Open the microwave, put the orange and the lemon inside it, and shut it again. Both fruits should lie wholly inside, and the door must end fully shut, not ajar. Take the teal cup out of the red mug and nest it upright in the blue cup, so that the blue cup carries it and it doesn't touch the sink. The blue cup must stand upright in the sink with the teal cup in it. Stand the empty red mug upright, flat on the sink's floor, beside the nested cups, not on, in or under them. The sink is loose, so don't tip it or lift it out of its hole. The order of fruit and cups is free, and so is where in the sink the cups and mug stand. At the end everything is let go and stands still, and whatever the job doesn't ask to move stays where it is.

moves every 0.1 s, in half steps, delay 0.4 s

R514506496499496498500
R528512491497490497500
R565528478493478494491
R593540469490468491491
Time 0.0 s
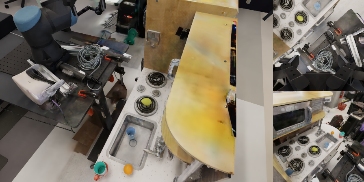C553 R462574389502600501410502457085

R620552460487460488484
R626556460485456487492
R633560458485456487485
R633560458486456485492
R633558458486456485484
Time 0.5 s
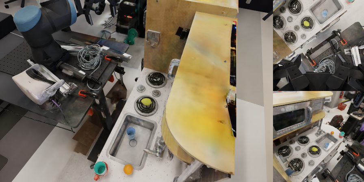C553 R475578385507600496417504444076

R633558458486454485492
R625554460487456488486
R617552464487460488493
R585536475490472491491
R559526484493480494500
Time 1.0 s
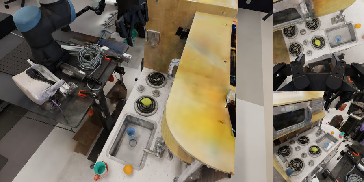C553 R506591374522597489442504419055

R525512495498492499500
R511508499
R499504504
R499504502
R499504502
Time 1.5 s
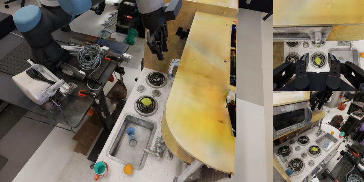C553 R526599367532594487463500407042

R499504502
R499504502
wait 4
R507508498
R514512494
R531522486
R541526483
R539524482
R529516486
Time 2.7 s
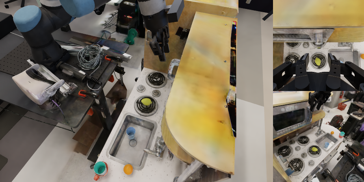C553 R528601367531594488464500407042

R517508491
R510504495
R503498497499500498470
R501496498499500498470
R501496498500500500472
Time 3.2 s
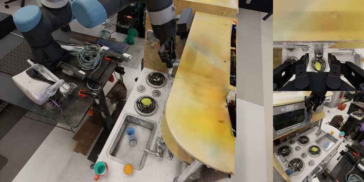C553 R535606364531594488464500407042

R501496498500500500488
R500500500500500500491
R500500500500500500491
R500500500500500500491
hold
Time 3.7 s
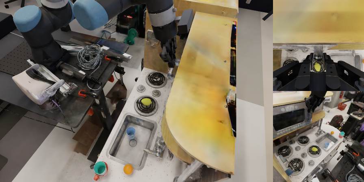C553 R535607364532594488464500407021

R490500505500504500490
R480500511500510500490
R460500524500518500490
R449500531500524500490
R442500539500528500490
R444500540500528500490
R457500533500522500490
R470500524500514500490
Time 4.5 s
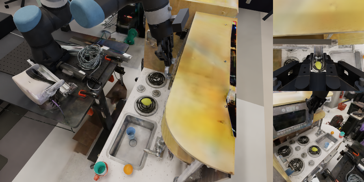C553 R531607367531594485458500409021

R486500511500506500514
R492500506500504500514
R498488501500502500514
R499474502500502500505
R502440501
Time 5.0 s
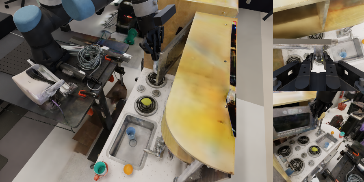C553 R521607373528594480443500418021

R502416499
R511406493
R516416488
R524444482
R527468481
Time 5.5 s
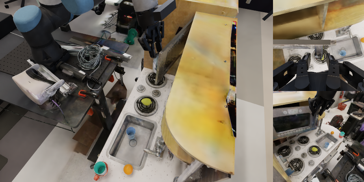C553 R521601374527594481442500419036

R519488485
R509492492
R499496498
R499496498
R499496498
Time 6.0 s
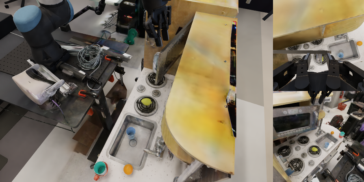C553 R525589372527594480442500419036

R501496498
R501496498
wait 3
R512498489
R525498480
R537508473
R540522472
R534544477
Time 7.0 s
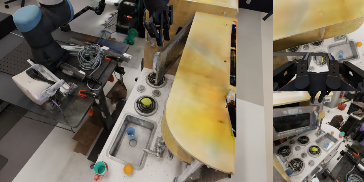C553 R526588371528594480442500419036

R526558483
R502552499
R484540512
R446520540
R420510560
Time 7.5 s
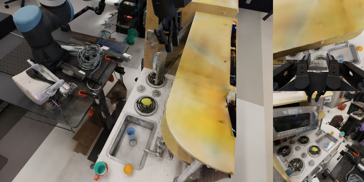C553 R533591365528594480442500419036

R405502582
R406502591
R419502597
R429502594
R446504584
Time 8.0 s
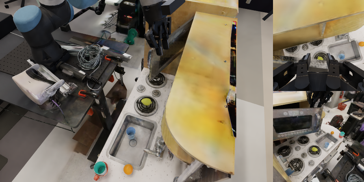C553 R523597372528594480442500419036

R456504577
R468504566
R474504561
R479504548
R483504543
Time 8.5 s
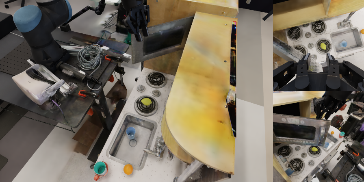C553 R507597392528594480442500419036

R488506526
R494506515
R497506503
R499504504
R499504504
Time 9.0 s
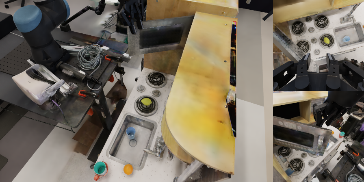C553 R502597403528594480442500419036

R499504504
hold
hold
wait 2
R505504485
R510508467499498498500
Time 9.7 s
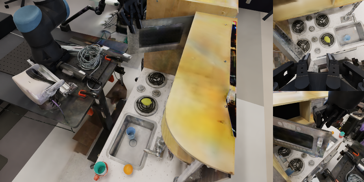C553 R502597404528594480442500419036

R523524428497494497514
R534540399495490494514
R538576386497484497521
R534602391498480499509
R526634420501476504510
R518648445502476507500
R510658474505474510500
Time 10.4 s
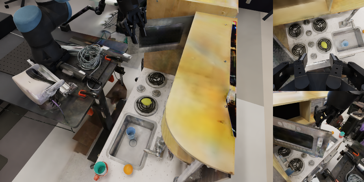C553 R506603391531593479446499416050

R505660483505474512500
R503662488506474514500
R503662488504474514500
R503650488505476512500
R503640488505476510500
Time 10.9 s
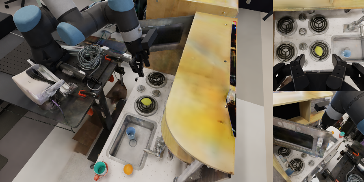C553 R511634377530594486463499407061

R503600490504484507500
R502568492503488505500
R502526492
R504512495
R504500495
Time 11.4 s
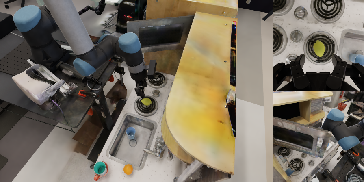C553 R511669375522597496482500402061

R504500495
R504498495
R504498495
hold
hold
hold
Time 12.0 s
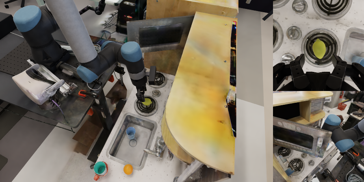C553 R511675375520598497485500401061

hold
R502514499
R504528499
R513554498
R517570499
R516566501
R510548501
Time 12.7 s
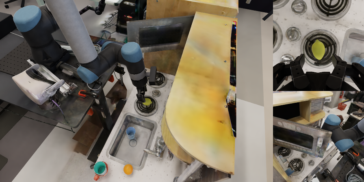C553 R512676374521598497485500401061

R506524502
R504512501
R501502502500500500460
R501502502500500500460
R501502502500500500460
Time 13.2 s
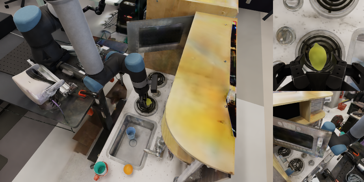C553 R515688373521598497485500401061

R501500502500500500460
R500500500500500500464
R500500500500500500464
R496494501500500500465
R498486499
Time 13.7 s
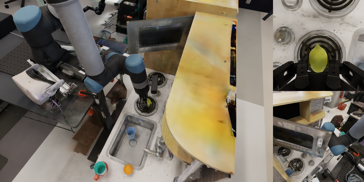C553 R515689373521598497485500401036

R498486499
R500490500
hold
hold
R498482501
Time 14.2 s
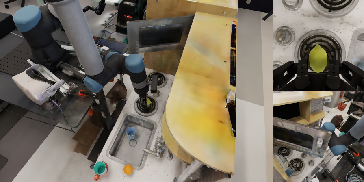C553 R515688373520598497485500401035

R493466502
R496426507498498491490
R499398512499498483490
R518374524498496466490
R532372532497494455490
R549372538496492444490
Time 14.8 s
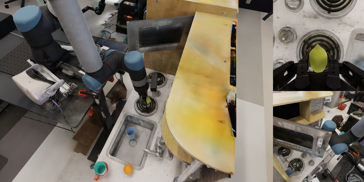C553 R514684374521598497485500401035

R553374539496490443490
R562380537497490441490
R567386534495492440490
R570396531496492443490
R573406530496492444490
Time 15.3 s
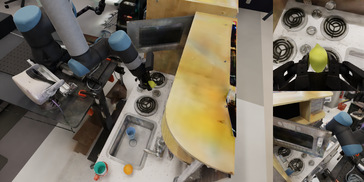C553 R520657380550587497490502401035

R560430524498494458490
R547452518499496468490
R542466514499496477490
R550466515499496477490
R583472514498496479490
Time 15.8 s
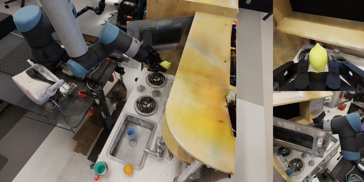C553 R536632387583556499498501400035

R611478514500496479490
R624498512500498487490
R619512508
R586524505
R558524502
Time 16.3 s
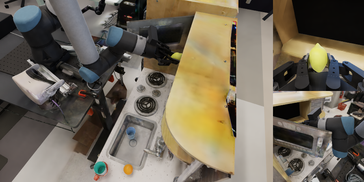C553 R550624390593538501501500400035

R522518502
R510512503
R499506504500500500526
R499506502500500500526
R501504502500500500526
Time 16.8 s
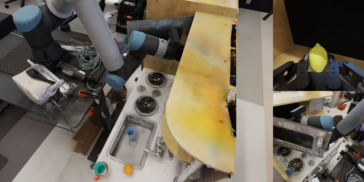C553 R570626391594534501501500400035

R501504502500500500518
R499502502500500500505
hold
hold
hold
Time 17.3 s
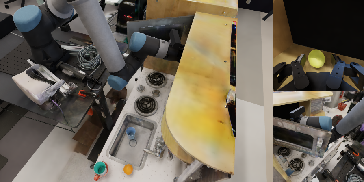C553 R571627391594534501501500400059

hold
hold
hold
R485498502
R470494502
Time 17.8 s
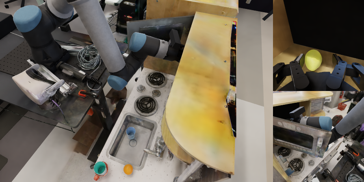C553 R571628391594534501501500400061

R430484498
R399474495
R374478475503510509500
R373486456505522518500
R394506429509538532500
R414520416511548539500
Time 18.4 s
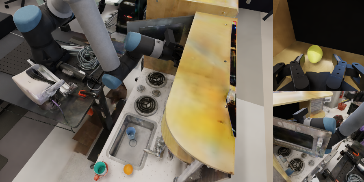C553 R563627392594534501501500400061

R430530406512552543500
R428532406512552543500
R430538400514550537500
R427542395514550536500
R431550388514548529500
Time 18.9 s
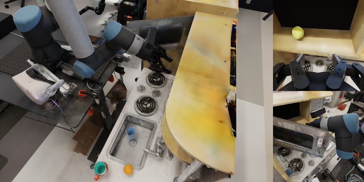C553 R538629379582554483476505403061

R432552386512546524500
R437560381511542518500
R438566379511538514500
R440572378512536510500
R440574378510534507500
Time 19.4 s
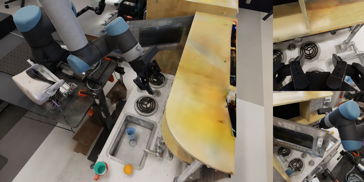C553 R522640357552578464440503420061

R440574378510534507500
R440574378510534507500
R440576378510534507500
R440576378510534507500
R444570387508532507500
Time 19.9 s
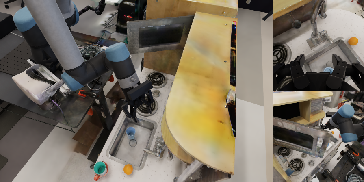C553 R508656330532585459419502441061

R447564397508530507500
R464546425507520504500
R474532446505514504500
R488512476502506501500
R493504488
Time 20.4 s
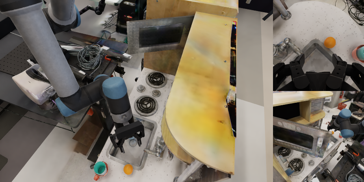C553 R495673304516590460407501464061

R497498497
R497500497
R497498497
hold
hold
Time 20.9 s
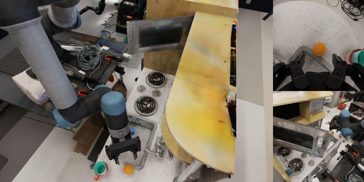C553 R491679296512591461404500471061

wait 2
R502512492
R504524487
R507550475
R509566469
R508562473
R506546481
R503524490
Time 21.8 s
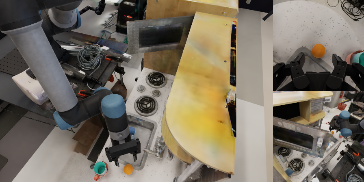C553 R491681294512591461404500472061

R501516496
R500506500500500500460
R500502500500500500460
R500502500500500500460
R499502502500500500460
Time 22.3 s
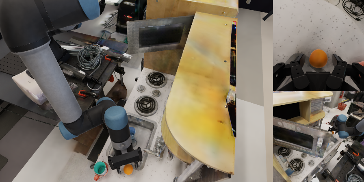C553 R493691289512591461404500472061

R499502502500500500463
R499504502500500500463
R499502502500500500464
hold
hold
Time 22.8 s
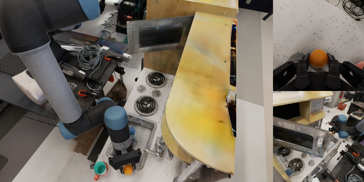C553 R493691289512591461404500472037

hold
R498488508
R496472513
R497434537500498500490
R503404555498494499490
R521386583495484496490
R536388598491478495490
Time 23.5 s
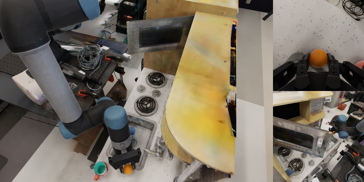C553 R492690290512591461404500472036

R554400614490470493490
R558408620488468492490
R564414621488466492490
R564414621488466492490
R566414622488466490490
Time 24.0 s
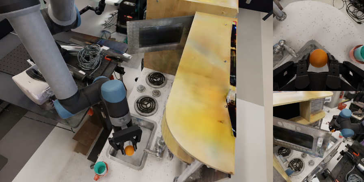C553 R495671306517590460407501462036

R564416621486466490490
R567416620485464487490
R567418618484462485490
R573420613480460475490
R574424609478458468490
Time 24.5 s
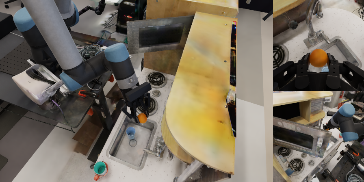C553 R509652334533585459420502440036

R577432600476454460490
R577440592476452455490
R581450580475452451490
R580454574474452448490
R601470547479464458490
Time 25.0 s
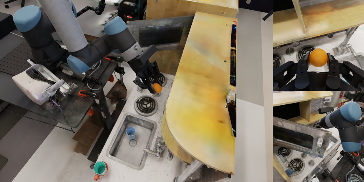C553 R525635360559571461443503418036

R620484523484474468490
R631502495492488485490
R625512485498494493490
R592518485
R561520491
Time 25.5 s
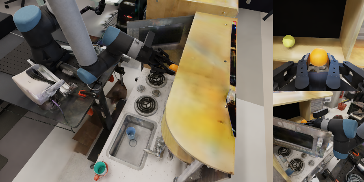C553 R545625375590537477475501403036

R523516499
R513508500
R501504502498500499525
R501502502498500499525
R501500502500500500525
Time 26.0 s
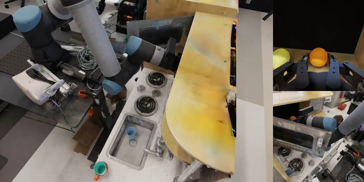C553 R566629372592533480479500402036

R503498503500500500517
R503498503
R501496502
hold
hold
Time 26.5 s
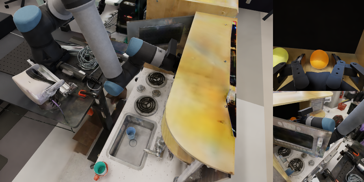C553 R566630372592533480479500402059

hold
R485496502
R471492506
R431484515
R400476520
R374456531502500507494
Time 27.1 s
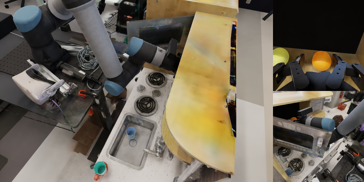C553 R566630372592532480479500402061

R372440537504502514494
R385416549507506527480
R403404555511508534486
R413392560511510541473
R415390560513510541486
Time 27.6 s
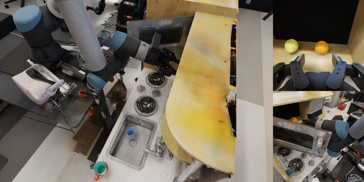C553 R547625378592535480479500402058

R417390563510510543473
R417392563513510541485
R424404580511508539477
R428416595512508537490
R447446622508506529489
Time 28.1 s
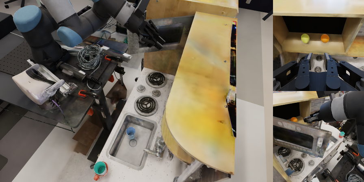C553 R525603391576562479472502404026

R460468636505506525500
R479504621504504516500
R487522594503504511500
R495558544
R499580516
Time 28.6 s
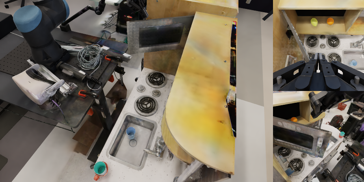C553 R510585412553583481466501406002

R503568470
R508542444
R516514403
R523508382
R533502368
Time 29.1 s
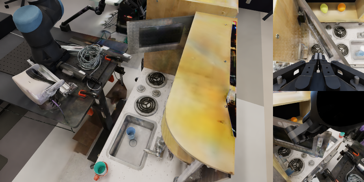C553 R507595427547586482464500407001

R544502371
R559500380
R568500384
R573500401
R574502413
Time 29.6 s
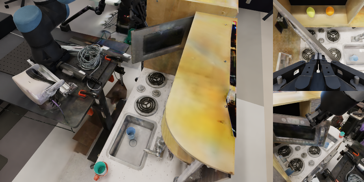C553 R513598404547586482464500407001

R567502434
R560502445
R552502459
R546502464
R538502472
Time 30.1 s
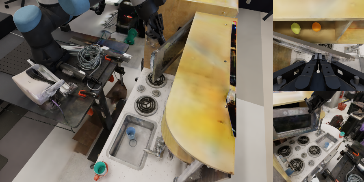C553 R528598381547586482464500407001

R530502476
R517502486
R506502493
hold
hold
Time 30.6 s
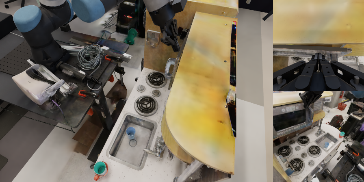C553 R539598373547586481464500407001

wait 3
R487502502
R473502507
R434506512499496504514
R406510514498492506508
R395530488495478515517
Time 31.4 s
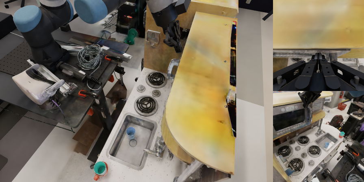C553 R540598372547586482464500407001

R401546460493468523500
R414564433488458532517
R420568426488458534509
R428572420487456536516
R428574418489456536509
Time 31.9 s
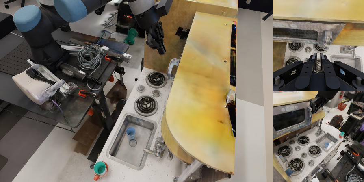C553 R524602372543589484472496404014

R428574418489454536516
R428572418489456536509
R429572416487456536517
R429572416488456534509
R430574413488456534516
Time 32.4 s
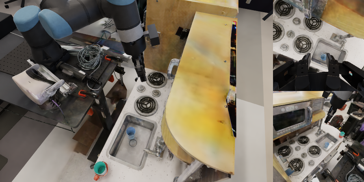C553 R506618355522597487509485402035

R431574411490458535507
R434578407490460533511
R437580404491462531505
R440582399490466526507
R443582396491468524500
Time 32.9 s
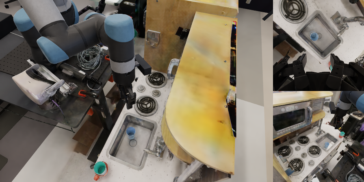C553 R490635336500598482547484413056

R444584392493470523500
R447584390493472523500
R453578398494478519500
R459572406494480515500
R472550433495486511500
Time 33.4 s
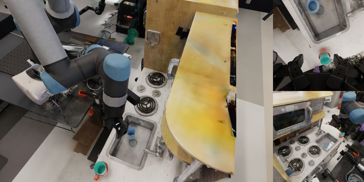C553 R476654314484595473572492431067

R480534454498490508500
R491512481
R495506490
hold
hold
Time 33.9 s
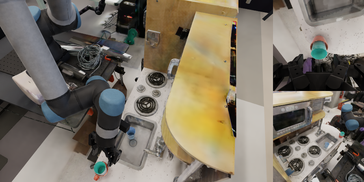C553 R467670294478591465583499444067

R497508495
R495518490
R489536482
R486548477
R487544480
R492534485
R496518493
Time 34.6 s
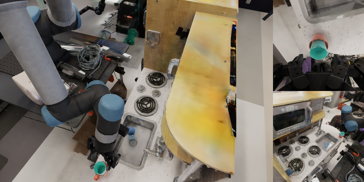C553 R466673291477591465584500445067

R497510495
R498500499498500499460
R500498500498500499460
R500500500500500500460
R500500500500500500460
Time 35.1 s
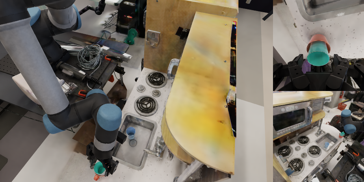C553 R464681288477591465584500445067

R500500500500500500460
R500500500500500500460
R500500500500500500460
hold
R500486500
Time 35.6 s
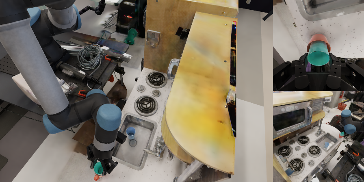C553 R464680288477591465584500445045

R499472502
R501438502
R502412501
R514414517
R523432534
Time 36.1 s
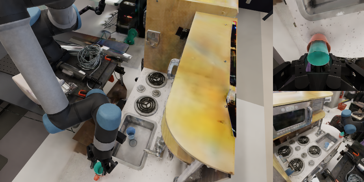C553 R464679288477591465584500445045

R546468570
R562486593
R576510616
R577514619
R577528619
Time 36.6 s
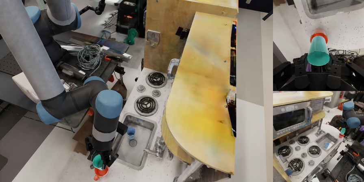C553 R466665292477591465583500445045

R577536619
R568546608
R559550597
R539540566
R527526543
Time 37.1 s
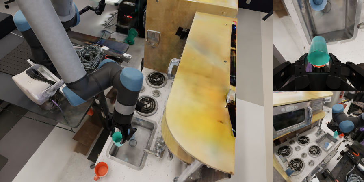C553 R483668317477591465583500445045

R514510517
R506506508
hold
hold
hold
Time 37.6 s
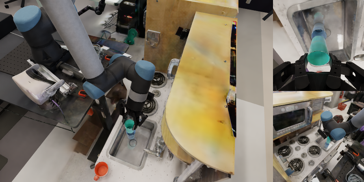C553 R493676334477591465583500445045

hold
R500514500
R501528498
R501550498
R503560497
R501556498
R501542498
R501522498
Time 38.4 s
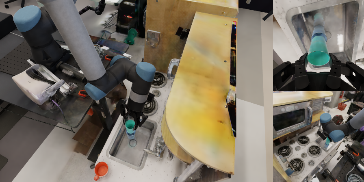C553 R494680334477591465584500445045

R501512496
R501502498500500500523
R501502498500500500523
R501500498500500500523
R501500498500500500516
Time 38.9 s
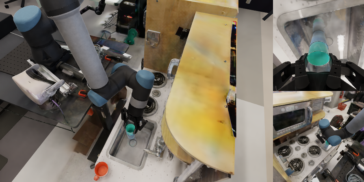C553 R494690334477591465584500445045

hold
hold
hold
R502484499
R502468501
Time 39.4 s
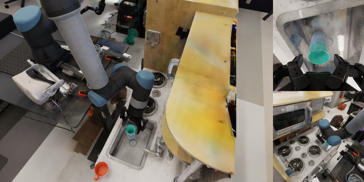C553 R494690334477591465584500445068

R504432501
R501408502
R491414474502500501490
R476438447506500502490
R456470402510502503477
R446480378512502501485
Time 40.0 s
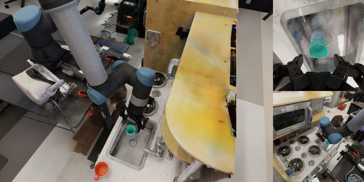C553 R494683334477591465584500445068

R440496359514502502479
R437506360513500504491
R441518370512500503489
R445522382512500503500
R462520416508500500500
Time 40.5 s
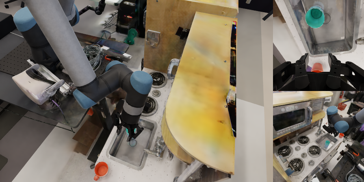C553 R486673316475592471583505445043

R473516444506500502500
R488510478
R495504490
hold
hold
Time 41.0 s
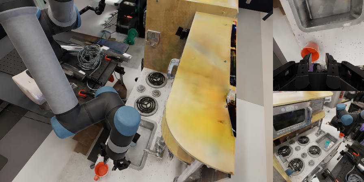C553 R475676290473594478583512445032

R495512496
R492522493
R486542490
R483554487
R483552487
R486538490
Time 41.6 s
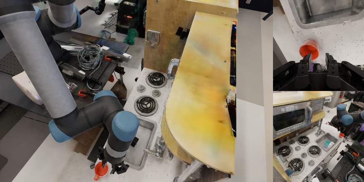C553 R473678288472594479583512445032

R493520494
R497510497
R501502498501500498468
R500500500501500498468
R500500500500500500470
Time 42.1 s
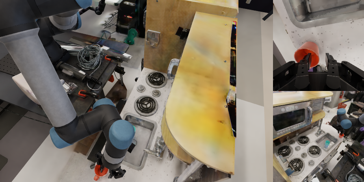C553 R470687286472594479583513445032

R500498500500500500486
R500498500500500500495
R501500502500500500495
R501500502500500500495
hold
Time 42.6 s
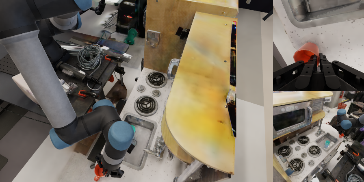C553 R470688285473594479583512445005

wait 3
R503486505
R508470509500496500495
R526444526500484500495
R543428544500474500495
R568438572500458500495
R583458587500450500495
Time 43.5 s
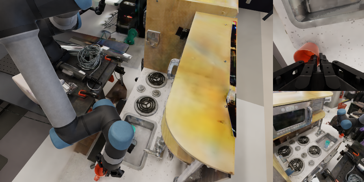C553 R470687286473594479583512446005

R594486599500446500495
R596496599498450499495
R579526584498462499495
R562546566500472500495
R533578535500486500495
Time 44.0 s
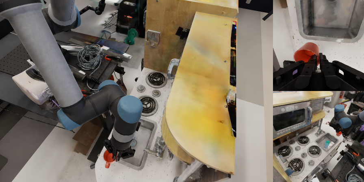C553 R483676300479594473595513470005

R516594517500494500495
R504604501
R502600501
R502576499
R502554501
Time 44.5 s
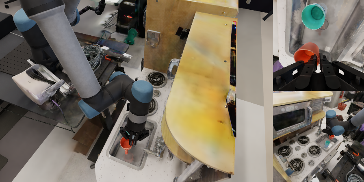C553 R497685315486594468599512494005

R502526499
R502516499
R502506499500500500522
R502504499500500500522
R502502499500500500522
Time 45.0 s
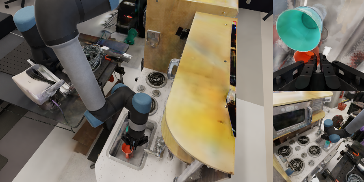C553 R497703315486594469599512493005

R502502499500498500509
hold
hold
hold
hold
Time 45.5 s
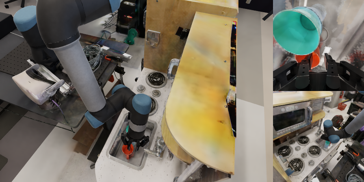C553 R497704315486594469599512494027

R500486500
R499472502
R501432502
R501404502
R505380506500500500533
R505380510500500500533
R505404510498500499540
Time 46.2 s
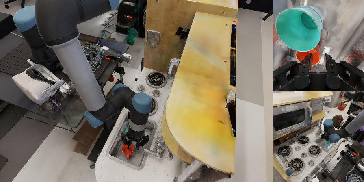C553 R497701315486594469599513494027

R502434507499500498534
R501468502498500499521
R499484502500500500508
R498494499
R498496499
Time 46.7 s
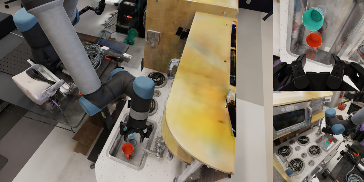C553 R498679317486594469599513494062

R499494498
R499494498
R499496498
hold
hold
hold
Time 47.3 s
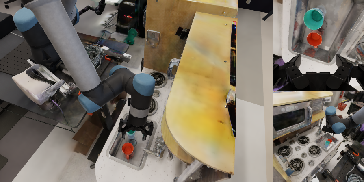C553 R498676317486594468599512494076

hold
hold
hold
hold
hold
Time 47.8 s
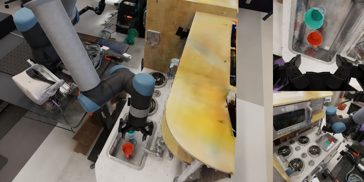C553 R498676317487594468599512494076

hold
hold
hold
hold
hold
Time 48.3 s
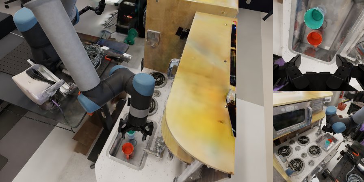C553 R498676317486594468599512494076

done
